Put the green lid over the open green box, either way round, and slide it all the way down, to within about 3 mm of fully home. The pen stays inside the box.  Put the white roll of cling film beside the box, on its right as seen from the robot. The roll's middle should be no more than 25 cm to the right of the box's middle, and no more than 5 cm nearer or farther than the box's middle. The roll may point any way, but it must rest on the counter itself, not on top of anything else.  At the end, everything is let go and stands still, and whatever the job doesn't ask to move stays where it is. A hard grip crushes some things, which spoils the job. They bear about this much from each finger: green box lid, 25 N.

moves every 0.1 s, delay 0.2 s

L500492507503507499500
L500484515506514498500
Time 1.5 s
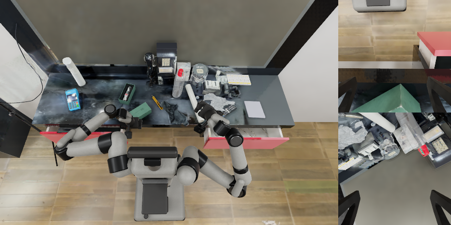C563 R553708365495561579414457528089e589737272 L448786365504600498400504501089e385719310

L501480522508517497500
L501480525509518496500
L502483524509519496500e506503514
L501484524509518497500e507504514
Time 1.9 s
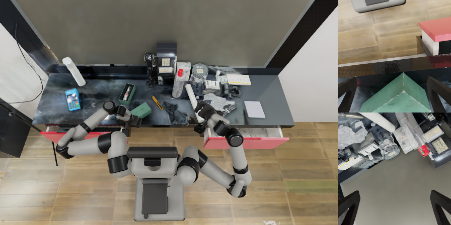C563 R553708365495561579414457528089e589737272 L448780370508600503403507523089e386720313

L502484523509518497500
L502486522509518497500
L502487522509518497500
L502487522509519496500
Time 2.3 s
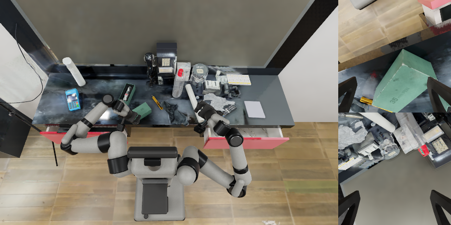C563 R553708365495561579414457528089e589737272 L448776378514598512412507548089e389723318

L502489520508516497500
L501489517507515498500
L499490516507514498500
L501494511505511498500
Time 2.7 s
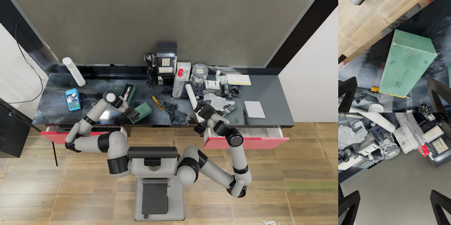C563 R553708365495561579414457528089e589737272 L448773385521596517424505564089e391726321

L503498508504509498500
L501503505502505500500e495471499
L498502507502502501500e496470500
L494498510504501501500
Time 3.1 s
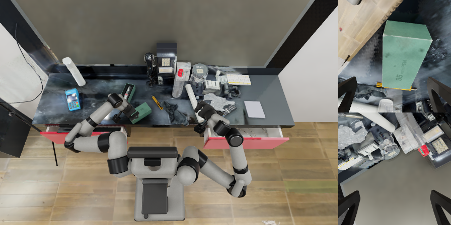C563 R553708365495561579414457528089e589737272 L450775387526595517433505574089e390723320

L498498509504502500500
L499503504
L500503504501502500500e501483501
L500502505e501479502
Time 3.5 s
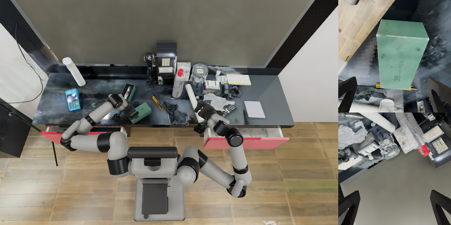C563 R553708365495561579414457528089e589737272 L448775389525595519434502575089e390716321

L497498507503502500500
L497496510504502500500
L499502505
L500504504501501500500e503487502
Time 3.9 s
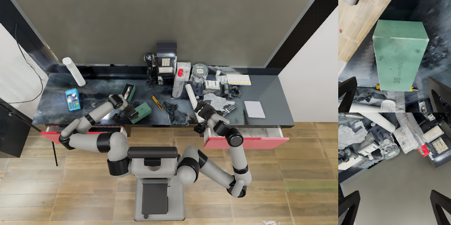C563 R553708365495561579414457528089e589737272 L448777390526594520436502577089e390712321

L501502505502502499500e503483502
L500498507503502500500
L500496509503502500500
L501500505
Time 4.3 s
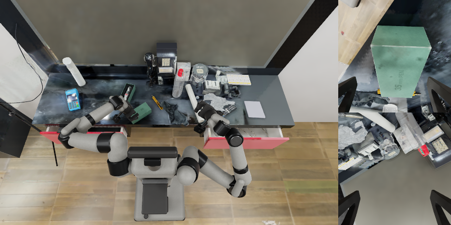C563 R553708365495561579414457528089e589737272 L448779391527594519438502578089e391709321

L502500503e503489502
L503498502e502489501
L501495505
L501493507
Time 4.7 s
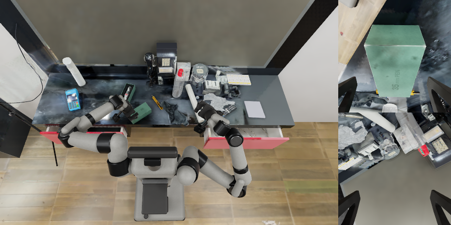C563 R553708365495561579414457528089e589737272 L447781390527595518439502579089e391707322

L501496505
L501499502
hold
hold
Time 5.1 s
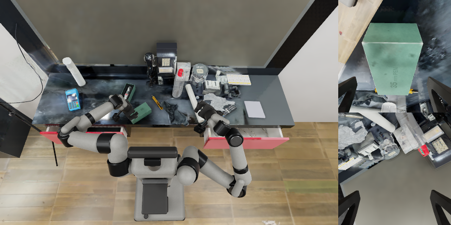C563 R553708365495561579414457528089e589737272 L447779392527594520439501579089e391706322

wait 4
L501502500
L501504501
L502506501
L501507500e504490503
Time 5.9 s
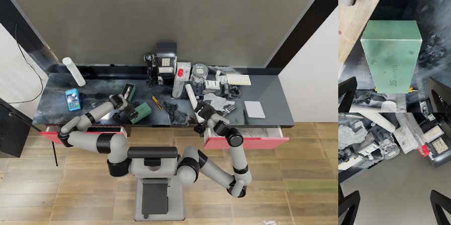C563 R553708365495561579414457528089e589737272 L448779393527594520439500579089e392706322

L500507500e505486503
L499502503
L501498507
L502503502
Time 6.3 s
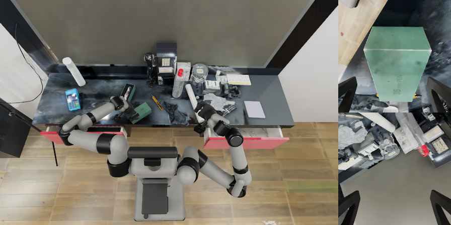C563 R553708365495561579414457528089e589737272 L448782392527594520439501579089e393704324

L501505501e505490503
L500506501e506488504
L500503502
L501498507
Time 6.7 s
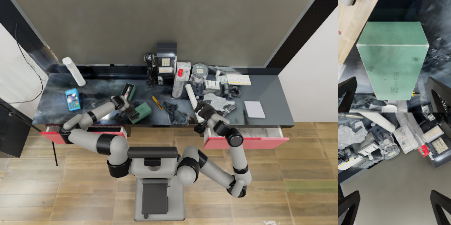C563 R553708365495561579414457528089e589737272 L449785391527595518439502579089e394703325

L501502502
L500502501e503493502
Le503492501
hold
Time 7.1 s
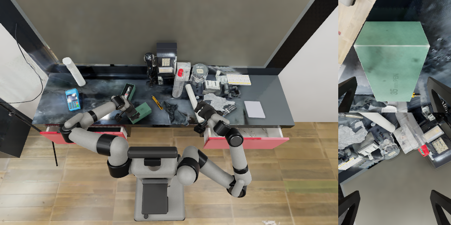C563 R553708365495561579414457528089e589737272 L450785393527594520439501579089e395701326

L500498502
hold
hold
hold
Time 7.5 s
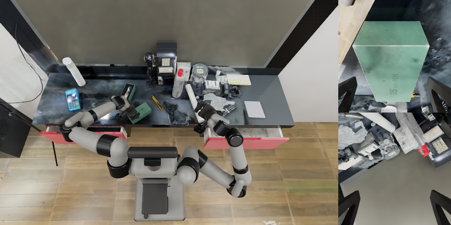C563 R553708365495561579414457528089e589737272 L449785394527594520439500579089e396700326

hold
L499501498
L499502499
L501503500e504493502
L501505501e505492503
L502503503
L504500505
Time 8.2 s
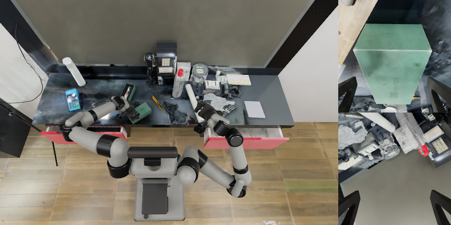C563 R553708365495561579414457528089e589737272 L449787392527595519438502579089e397699326

L503503502
L502504501
L502505501e506493504
L503506501e507492505
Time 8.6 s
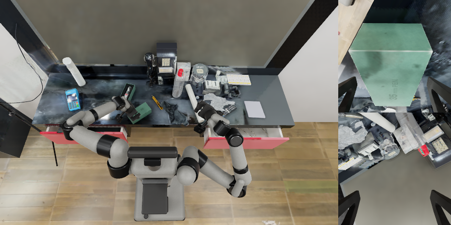C563 R553708365495561579414457528089e589737272 L450787394527594520439500579089e398698328

L502503502
L504499507
L503503503
L502504502
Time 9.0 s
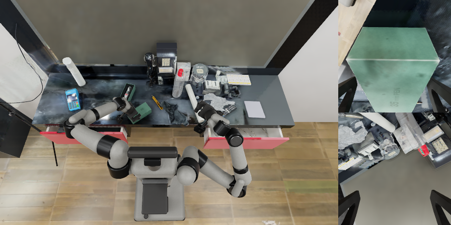C563 R553708365495561579414457528089e589737272 L450790394527594520439501579089e399697329

L503504502e506495504
L502505502e507494505
L502504501
L504501505
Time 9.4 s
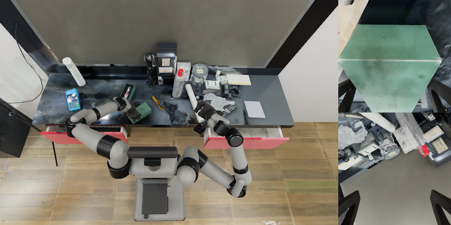C563 R553708365495561579414457528089e589737272 L451792394527595519438501579089e401697330

L503503503
L503504502
L502503502
L502503501e504495502
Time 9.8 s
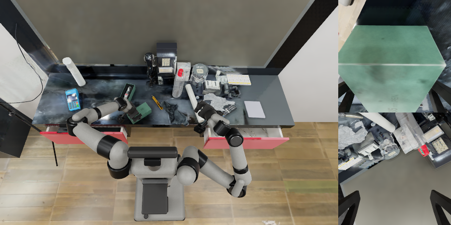C563 R553708365495561579414457528089e589737272 L451792395527594520439500579089e402697331

Le504495502
hold
L501497502
L501498501
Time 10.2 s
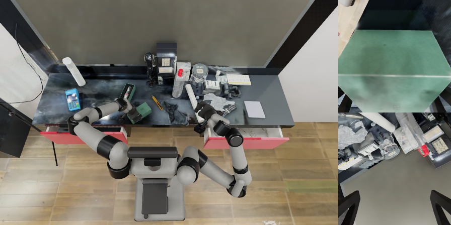C563 R553708365495561579414457528089e589737272 L452794395527594519439501579089e403697332

hold
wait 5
L500500500500500499495
L500500500500500499495
L500500499500500500493
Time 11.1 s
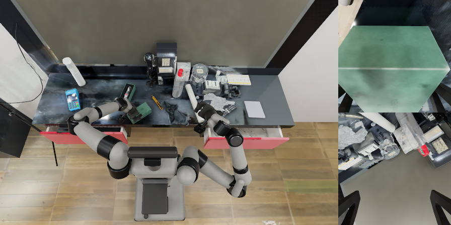C563 R553708365495561579414457528089e589737272 L452793396527594521439500579088e403696332

L500500499500500500493
L500500499500500500493
L500501499500500500493
L500500500500500500493
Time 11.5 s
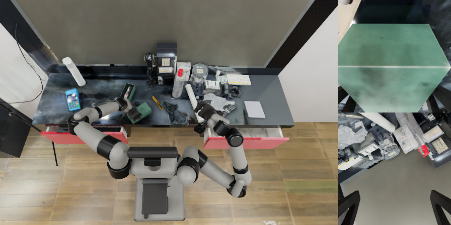C563 R553708365495561579414457528089e589737272 L452793396527594521439500579077e403696332

L500500500500500500493
L499500500500500500494
L499500500500500500495
L499501500500500500506
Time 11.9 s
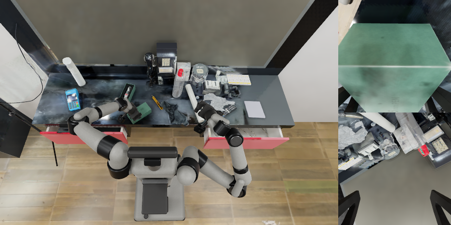C563 R553708365495561579414457528089e589737272 L452793396527594521439500579073e403696332

L497488504500498500500
L495475507501495500500
L488468520503489501500
L481468533505484503500
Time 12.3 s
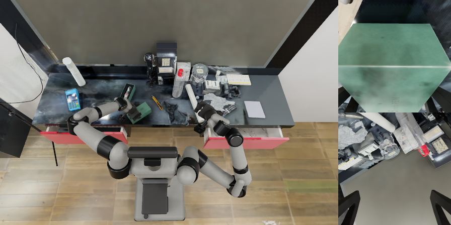C563 R553708365495561579414457528089e589737272 L451790396527594521437501577073e403695332

L477473536505482503500
L476475535505481503500
L478474534505482503500
L478473534505482503500
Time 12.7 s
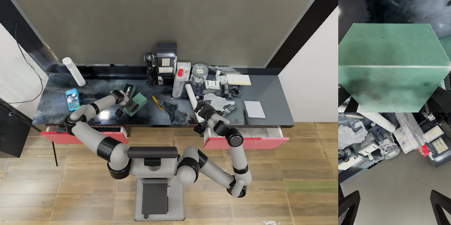C563 R553708365495561579414457528089e589737272 L444779409518593533420494560073e403691331

L486480526504487502500
L493487516502492501500
L496493510501495501500
L494491512501494501500
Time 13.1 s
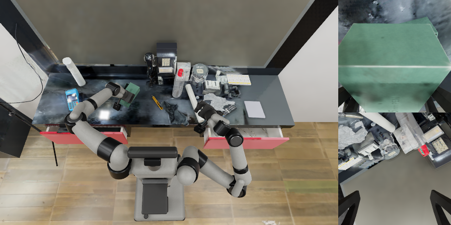C563 R553708365495561579414457528089e589737272 L436772419508591540410489543073e404689332

L495490513501494501500
L496490512502495501500
L498493508501497500500
L497498507501497500500
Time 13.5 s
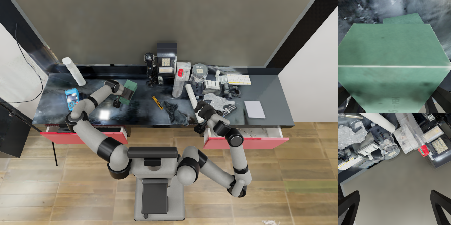C563 R553708365495561579414457528089e589737272 L433769423503591542407487535073e405689333

L497501508501496500500
L498504508501497500500
L499503508500497500500
L499504507
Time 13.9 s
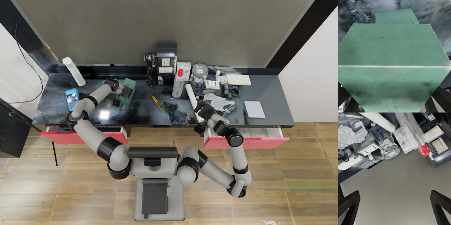C563 R553708365495561579414457528089e589737272 L432768425501590543406486532073e406689334

L499503506501498500500
L500503505501498500500e499507503
L499504505
L498504504500498500500
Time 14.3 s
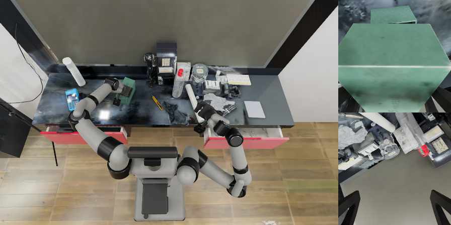C563 R553708365495561579414457528089e589737272 L430769428499589545405485528073e406691335

L499505503
L500505504
L501504504
L501505503
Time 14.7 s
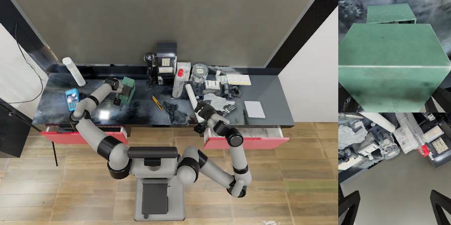C563 R553708365495561579414457528089e589737272 L430771429498589545405485526073e406692336

L501504504
L502504504500499500500
L502505504
L502505503
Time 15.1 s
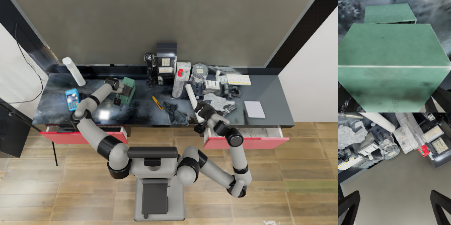C563 R553708365495561579414457528089e589737272 L430772430498589545405485526073e407693337

L502504502
L502501502
L501500503
L501499503
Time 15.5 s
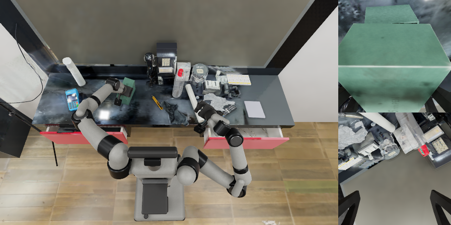C563 R553708365495561579414457528089e589737272 L430774430497590544405485525073e408694338

hold
hold
hold
hold
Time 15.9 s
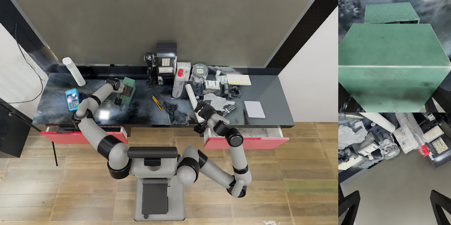C563 R553708365495561579414457528089e589737272 L430774431497590544404485525073e408695338

L500504500
L501508500501500500500
L501511500
L500511500501500500500
L500511500
L500512499
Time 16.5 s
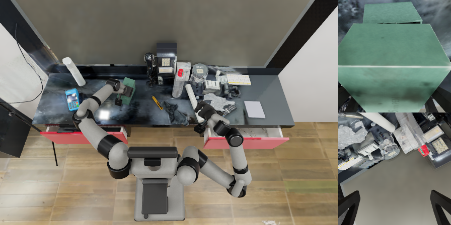C563 R553708365495561579414457528089e589737272 L430776432498589546404485525073e408696338

L501510498
L500505502
L500500506499500501500
L502499506
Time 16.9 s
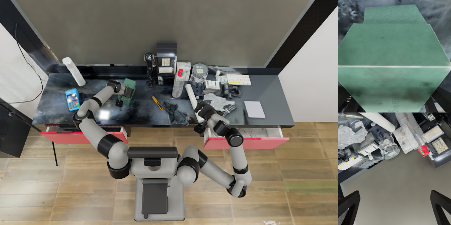C563 R553708365495561579414457528089e589737272 L430779432497589546404484525073e408698339

L504500504497500501500
L502502502496500501500
L501502502496500501500
L501501502497500501500
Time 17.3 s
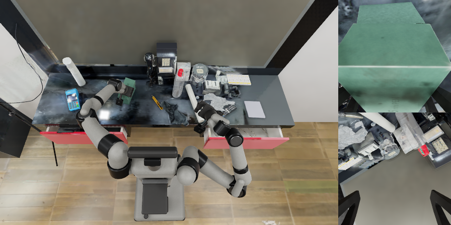C563 R553708365495561579414457528089e589737272 L430780434496590543404484524073e411699342

L501502502497500502500
L501502502496500502500
L499501502
L495500502499500499500
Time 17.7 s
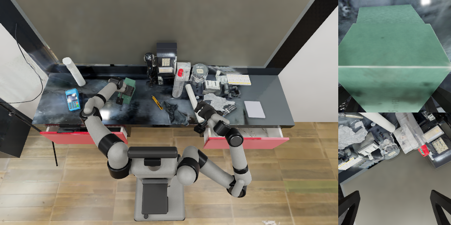C563 R553708365495561579414457528089e589737272 L430781435493592539405482524073e414700344

L494501500498500497500
L494502499498500496500
L496503498498500496500
L496504498498500495500
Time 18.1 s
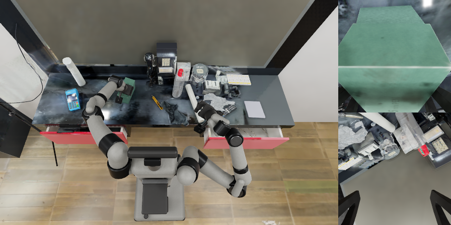C563 R553708365495561579414457528089e589737272 L429781436496592538404486525073e415701345

L495503499498499495500
L496504498497499496500
L499505498497500495500
L501506497498501493500
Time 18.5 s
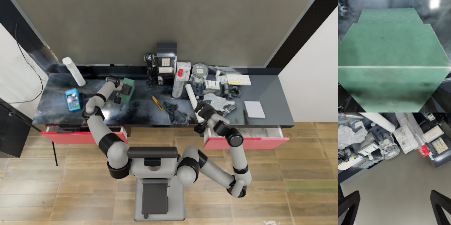C563 R553708365495561579414457528089e589737272 L427782436503593536403493525073e415702346

L502509497499500495500
L501511497
L501511498
L500509498
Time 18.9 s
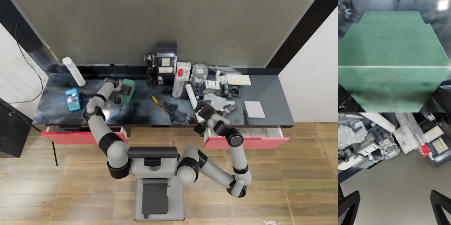C563 R553708365495561579414457528089e589737272 L428784435508594534403499526073e416704346

L499509498
L500508499e496509499
L500508499e496510499
L500508497
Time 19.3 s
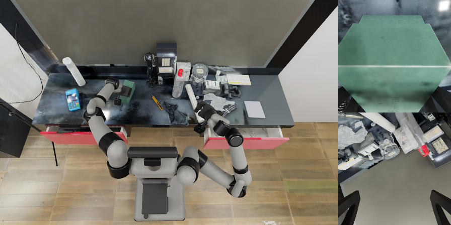C563 R553708365495561579414457528089e589737272 L428787436509593535403500525073e415706346

L500507496
L500505498
L500506498
L500506498
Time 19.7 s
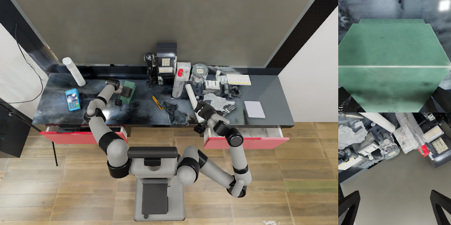C563 R553708365495561579414457528089e589737272 L429789435509593535403500525073e415708346

L499507498
L499506498
L500506499500500499500
L500506499
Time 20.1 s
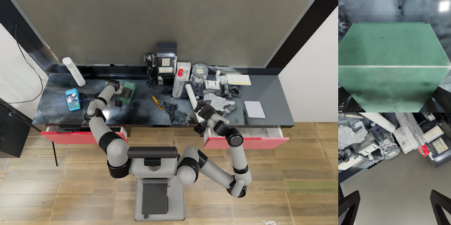C563 R553708365495561579414457528089e589737272 L428791435509594534403500525073e415709346

L501506499
L501504499
L501503499
L501503499
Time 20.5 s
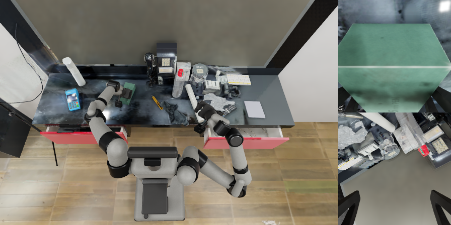C563 R553708365495561579414457528089e589737272 L428793435509593535403500525073e415710346

L501503499
L501503499
L501503499
L501503499
L501503499
L501503499
L501503499500501500515
L501503498499501500515
L501501498499500500511
hold
L499498501
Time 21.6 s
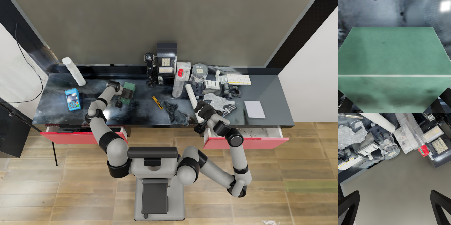C563 R553708365495561579414457528089e589737272 L429794434510593534403501525087e415710346

hold
hold
L500480499
L500460499
L486448493
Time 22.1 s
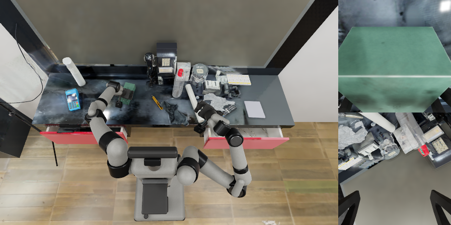C563 R553708365495561579414457528089e589737272 L429793434510594533403501525088e414708345

L472449484
L459459472
L455464469
L461466470
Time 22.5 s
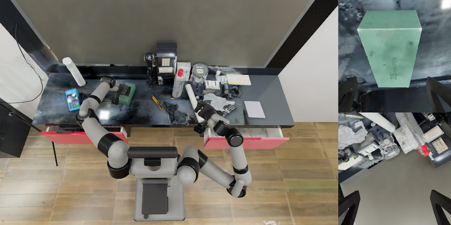C563 R553708365495561579414457528089e589737272 L423774428510593535403501526088e407698338

L466465473e478481468
L480478484e486491480
L490492495
L498505497
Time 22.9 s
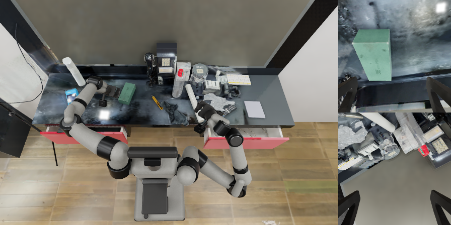C563 R553708365495561579414457528089e589737272 L411761419509593536403500525088e399690328

L501504498
L501503498
L500503498
L500502499
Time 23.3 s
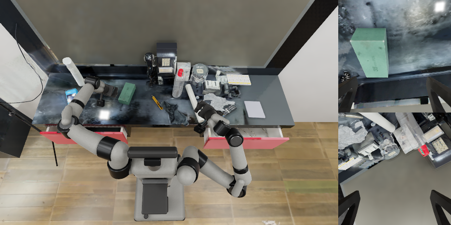C563 R553708365495561579414457528089e589737272 L410761418509593535403500525088e398690327

hold
hold
hold
hold
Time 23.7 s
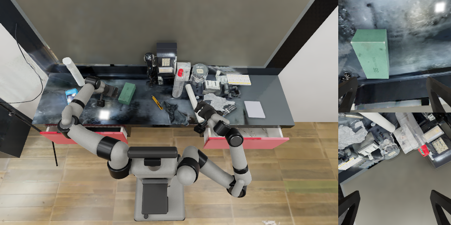C563 R553708365495561579414457528089e589737272 L410762418509593535403500525088e398690327

R501499501e500500500
R504498503501500500500e500501502
R508496507503500501500e501502503
R514493511504501502500e501503505
R518490514505502502500e502503507
R521489516506502502500e502504509
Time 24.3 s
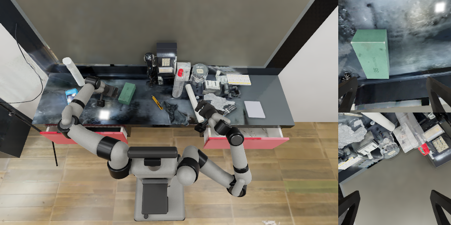C563 R555707368495560580415455528089e589737274 L410762418509593535403500525088e398690327

R524489519507501502500e502505511
R528489521508501503500e502506512
R530490523508502503500e502506514
R531493525507502502500e503505516
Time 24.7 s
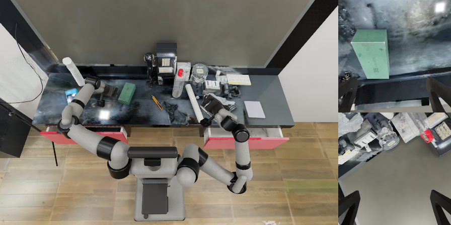C563 R564704376494553585417450525089e590738278 L410762418509593535403500525088e398690327

R531496527507501502500e503505518
R531499529506500502500e503505520
R531503531505500501500e502504521
R528507533504500500500e502503523
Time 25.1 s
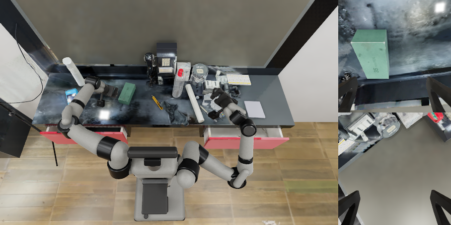C563 R576705387494547588419446523089e591740284 L410762418509593535403500525088e398690327

R524512534503498500500e502503524
R519517535501497500500e501502525
R515521535499496499500e500501526
R507525535498495498500e500500527
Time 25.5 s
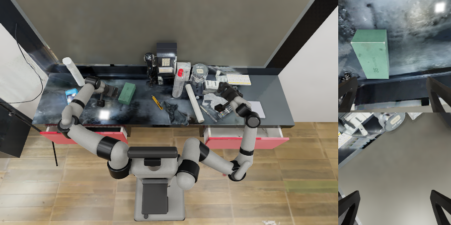C563 R586712401492545589419445520089e592742294 L410762418509593535403500525088e398690327

R502529535497494497500e499499527
R495532534496492496500e498497528
R489534533494491496500e497495529
R483535530493490495500e497494529
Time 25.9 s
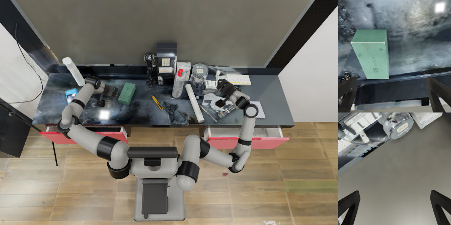C563 R587726415486551585415450516089e591741304 L410762418509593535403500525088e398690327

R479536526492489494500e496492528
R476537521491488493500e495491527
R474537517490487492500e494490526
R473536513490487491500e494489525
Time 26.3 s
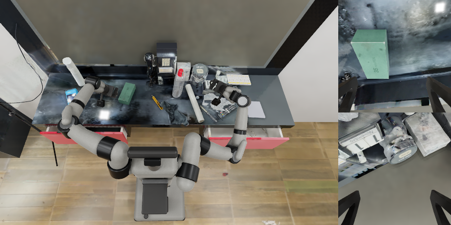C563 R578744426479564574409460508089e589739315 L410762418509593535403500525088e398690327

R473533509490487491500e494488523
R475531504490487490500e493488522
R479529500490488489500e493487520
R481527497490488489500e493487519
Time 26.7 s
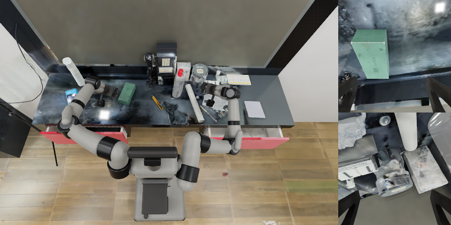C563 R567760428476578558404473496089e587735323 L410762418509593535403500525088e398690327

R485524495490489489500e493487518
R489520494490490490500e493487516
R492516494491491490500e493487514
R494513494493492490500e494489512
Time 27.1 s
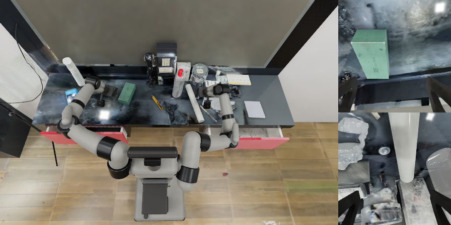C563 R561772426481589542402487484089e584730330 L410762418509593535403500525088e398690327

R496510494494494491500e495491509
R499509494494495493500e495492508
R501507495495496494500e496493506
R500503497497497495500e497495504
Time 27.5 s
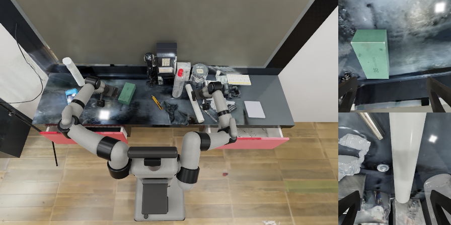C563 R559778423489594532403497475089e582727334 L410762418509593535403500525088e398690327

R499501499499498497500e498497503
Re499498501
hold
hold
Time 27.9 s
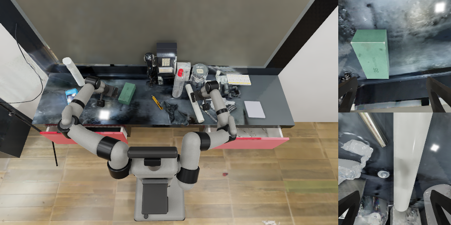C563 R559779422493595529404501472089e581725335 L410762418509593535403500525088e398690327

hold
hold
hold
hold
hold
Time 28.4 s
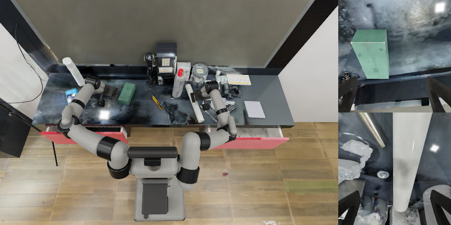C563 R559779422493596529404501472089e581725335 L410762418509593535403500525088e398690327

R498503500500500500491
R496506500500501500491
R494509500500501500494
R492508499e501488501
R493508500499500501486e502483501
R499505502500501500487
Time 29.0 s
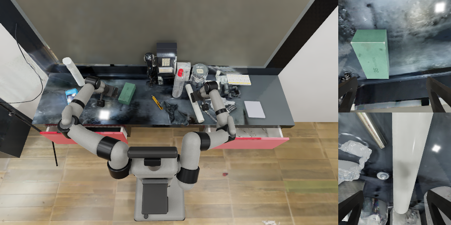C563 R556782421492596528404501472080e581725335 L410762418509593535403500525088e398690327

R499501505502501500493
R495507502
R495508501e499493502
R494509501e499491502
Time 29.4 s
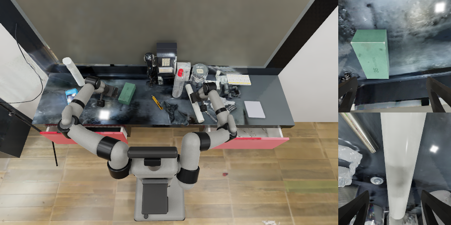C563 R556784422492596528404500473065e581722336 L410762418509593535403500525088e398690327

R498507500500501500496
R502503504
R500507501
R500510500
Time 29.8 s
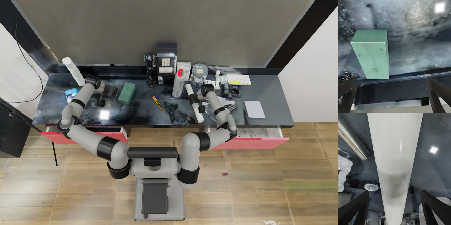C563 R554788422492596528404501472062e580722336 L410762418509593535403500525088e398690327

R500512500
R499511500e498499502
R497510499e498498502
R499508500
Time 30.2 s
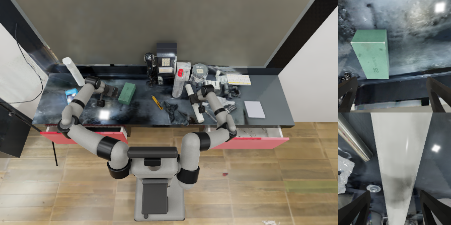C563 R554792422493596529404501473062e580722336 L410762418509593535403500525088e398690327

R499504503
R499506502
R498506501
R499504501
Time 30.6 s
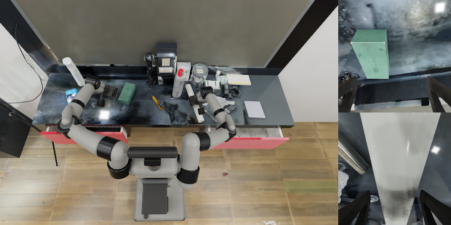C563 R554794422493596529404501473062e580722336 L410762418509593535403500525088e398690327

R499503500
R498502500
R498502500
R498502499
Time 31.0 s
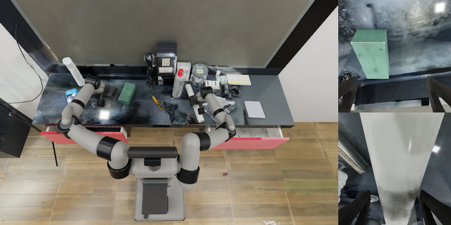C563 R555794422493596529404501473062e580723337 L410762418509593535403500525088e398690327

R499502499
hold
hold
hold
hold
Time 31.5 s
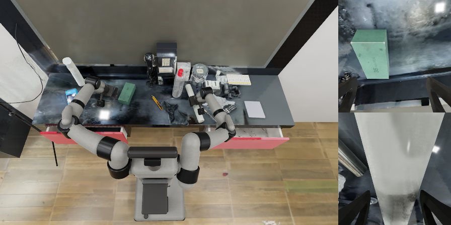C563 R554795422493596529404501473062e580723336 L410762418509593535403500525088e398690327

R500500500500500500471
R499500500500500500471
R499500500500500500483
R500500500500500500490
R500500500500500499490
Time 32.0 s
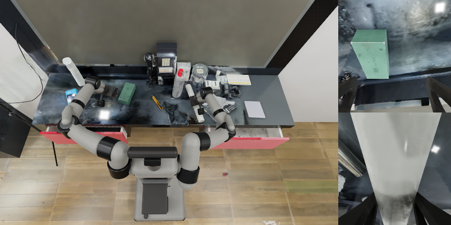C563 R554795422493596529404501473043e580723336 L410762418509593535403500525088e398690327

R500500500500500500490
R502488490
R503476480
R507469465
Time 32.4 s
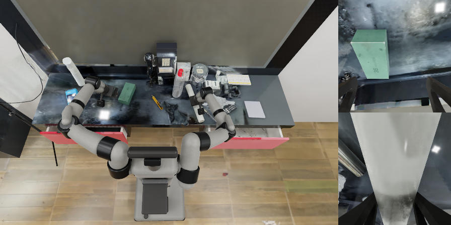C563 R553795420492596528404500473043e582721334 L410762418509593535403500525088e398690327

R512466459
R511469453
R511470453
R501466457500499498490
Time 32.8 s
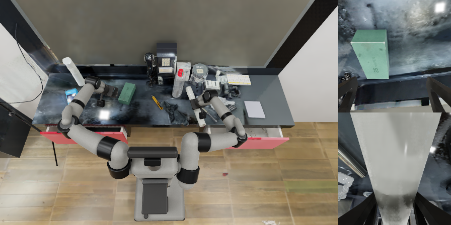C563 R554783405491596528404499472043e590710323 L410762418509593535403500525088e398690327

R494460463501497498490
R479456476502493499490
R469458483502491499490
R460462494502489499490
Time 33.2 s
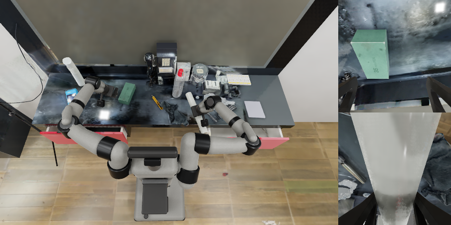C563 R551771388491596526405499468043e594695313 L410762418509593535403500525088e398690327

R454464500501487500490
R450466505501487500490
R449466507502487500490
R450465508502487500490
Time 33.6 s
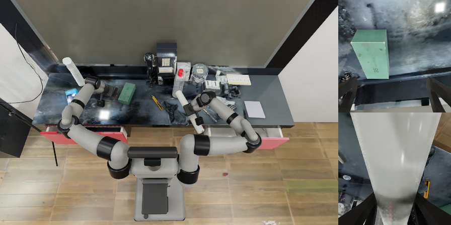C563 R533758386487596524411500453043e591692317 L410762418509593535403500525088e398690327

R449466507502487501490
R449465507502487500490
R450465506502487500490
R455468506502488500490
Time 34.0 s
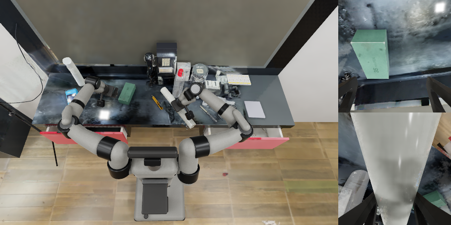C563 R515747387483596522421500439043e584691328 L410762418509593535403500525088e398690327

R460472505501489500490
R478483503501494500490e483486510
R491492501e493490501
R501497502
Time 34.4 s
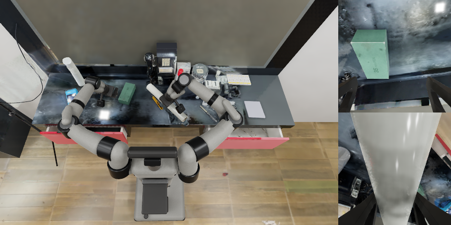C563 R500737388479596520430500429043e575687337 L410762418509593535403500525088e398690327

R501497502
R500496502
R500496502
R500497502
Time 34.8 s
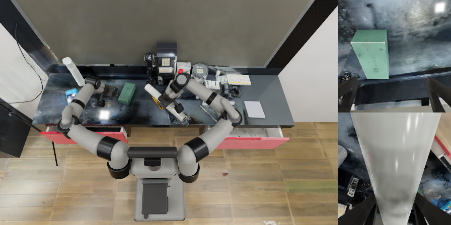C563 R500738388480596520430500429043e574686337 L410762418509593535403500525088e398690327

R500498501
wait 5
R498500502e498500502
R495503508499502501490e495502505
R490507517499504502490e490505511
R486514525498506503490e485509516
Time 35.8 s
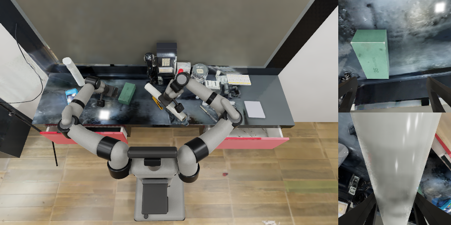C563 R499737389479596521429500429043e572686338 L410762418509593535403500525088e398690327

R481520529497508504490e480512520
R476525532496509504490e475515523
R473530534496510504490e470517525
R470535534496510503490e465518525
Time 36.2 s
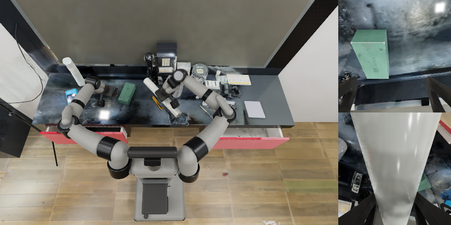C563 R493742402477595522422496438043e565689344 L410762418509593535403500525088e398690327

R468539533496510502490e461518524
R467542531496511501490e457518522
R466544527496511501490e455518519
R467544523497510499490e453517515
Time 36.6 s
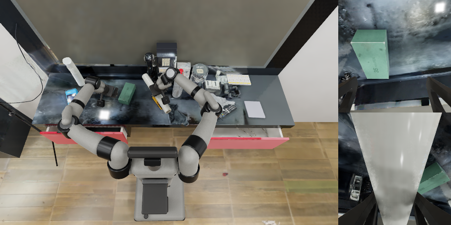C563 R484754415478595522414492450043e554694352 L410762418509593535403500525088e398690327

R469543518498509498490e453515511
R470541513499508497490e454513507
R473537509500507497490e455511504
R477533506500506496490e458509501
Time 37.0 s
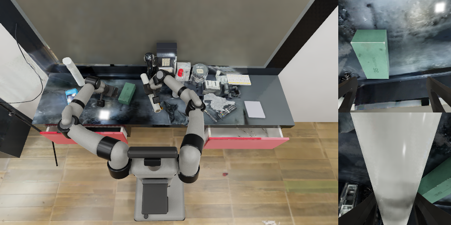C563 R472772427484596524406493466043e534700357 L410762418509593535403500525088e398690327

R480528504501505496490e462508499
R483524502501504497490e467506497
R486518500501503497490e473504497
R491514498501502497490e480503497
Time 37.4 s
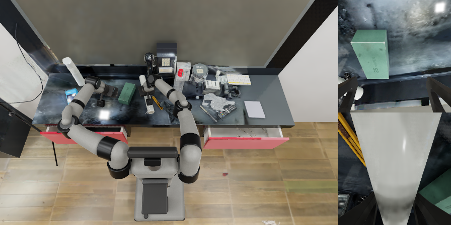C563 R465782430490596527403498474043e520703357 L410762418509593535403500525088e398690327

R495510498e489502498
R498505498e495502499
R499502499
R500503497
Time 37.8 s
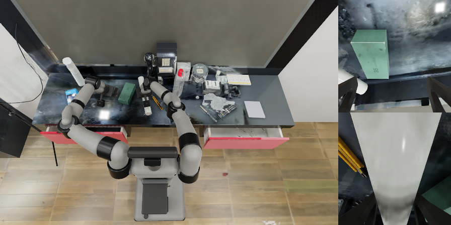C563 R463785430493595529403501476043e514704357 L410762418509593535403500525088e398690327

R500503497
R501503497
R500503497
R500503498
R500502498
R500502499
hold
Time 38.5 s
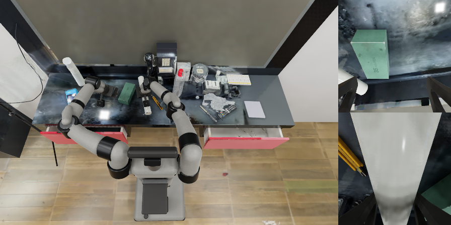C563 R462785430493595529403501476043e514704356 L410762418509593535403500525088e398690327

hold
hold
hold
hold
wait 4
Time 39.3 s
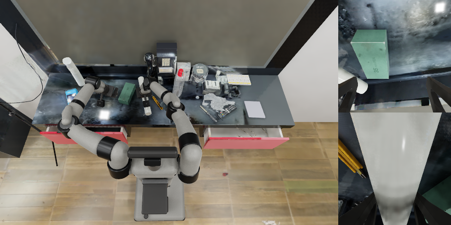C563 R463786430494596529403501476043e513704356 L410762418509593535403500525088e398690327

R500503500
R500507500
R499510500
R499511499
R498510499
R498507500
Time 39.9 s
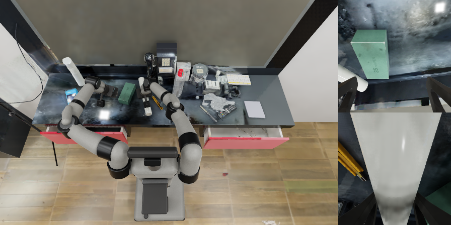C563 R463789430494596528403501475043e513706356 L410762418509593535403500525088e398690327

R498506501
R498508501
R498508501
R498508500
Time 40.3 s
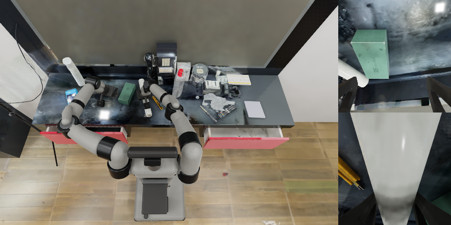C563 R463793430494596528403502475043e512708356 L410762418509593535403500525088e398690327

R498507500
R498507500
R498506500
R499504500
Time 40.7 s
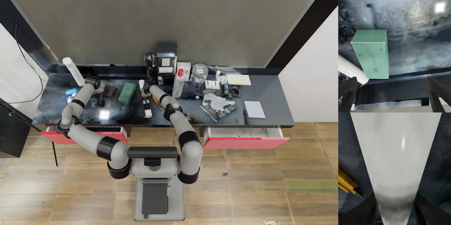C563 R463795430494596529403502475043e511709356 L410762418509593535403500525088e398690327

R499503499
R500503499
R500503499
R500503500
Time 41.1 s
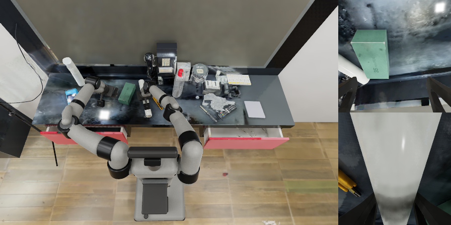C563 R463795430494595529403502475043e511710356 L410762418509593535403500525088e398690327

R500503500
R500503499
R500502499
R500502499
R500502499499501500519
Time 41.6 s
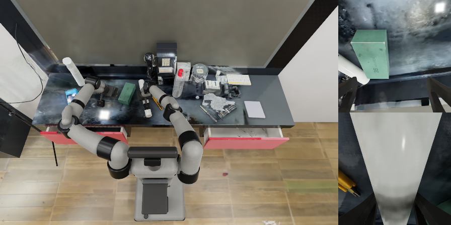C563 R462795430494595529403501475043e510710356 L410762418509593535403500525088e398690327

R500502499500501500519
R501502499500500499515
R501497501
R502497502
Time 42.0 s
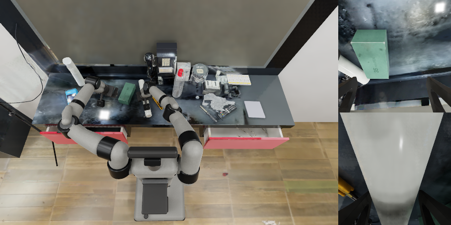C563 R462797429494596528403501476060e510710356 L410762418509593535403500525088e398690327

hold
hold
R500480500
R500462499
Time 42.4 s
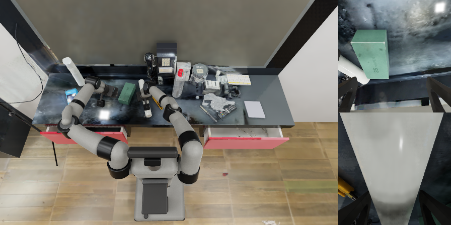C563 R462796430494596529403501476060e511708356 L410762418509593535403500525088e398690327

R510449493502500500507
R519451483502500500507
R534459474500502498511
R540460477502503498508
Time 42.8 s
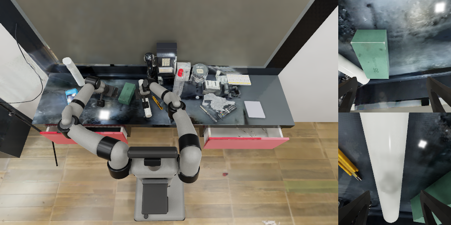C563 R461783425491596528404499474064e518700355 L410762418509593535403500525088e398690327

R533463474501502499511
R528466474501501499507
R518480487
R510493497
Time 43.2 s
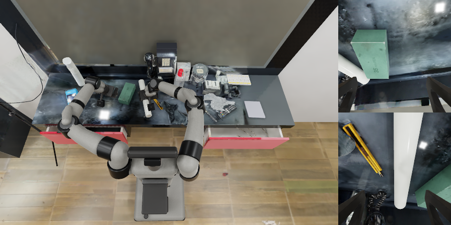C563 R474767412492596528403500475078e537684351 L410762418509593535403500525088e398690327

R503501500
R502502499
R502502499
R502502499
R501502499
hold
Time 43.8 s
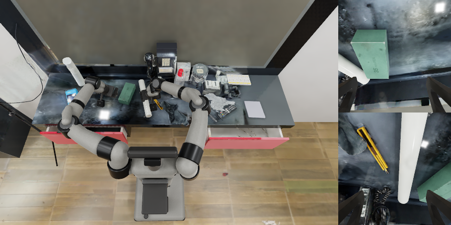C563 R476764412493595529403501476078e540680349 L410762418509593535403500525088e398690327

hold
hold
hold
hold
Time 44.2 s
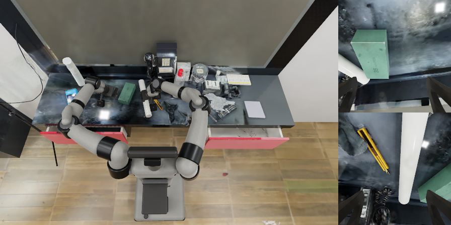C563 R476764412494595529403501476078e540680349 L410762418509593535403500525088e398690327

hold
hold
hold
hold
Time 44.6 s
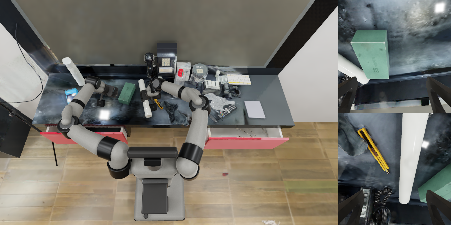C563 R476764412494595529403501476078e540680349 L410762418509593535403500525088e398690327

hold
hold
hold
hold
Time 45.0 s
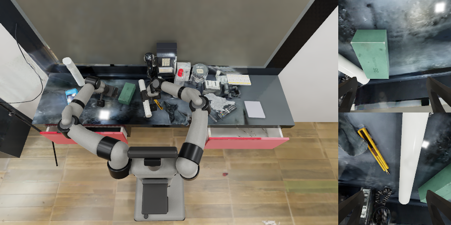C563 R476764412494595529403501476078e540680349 L410762418509593535403500525088e398690327

done
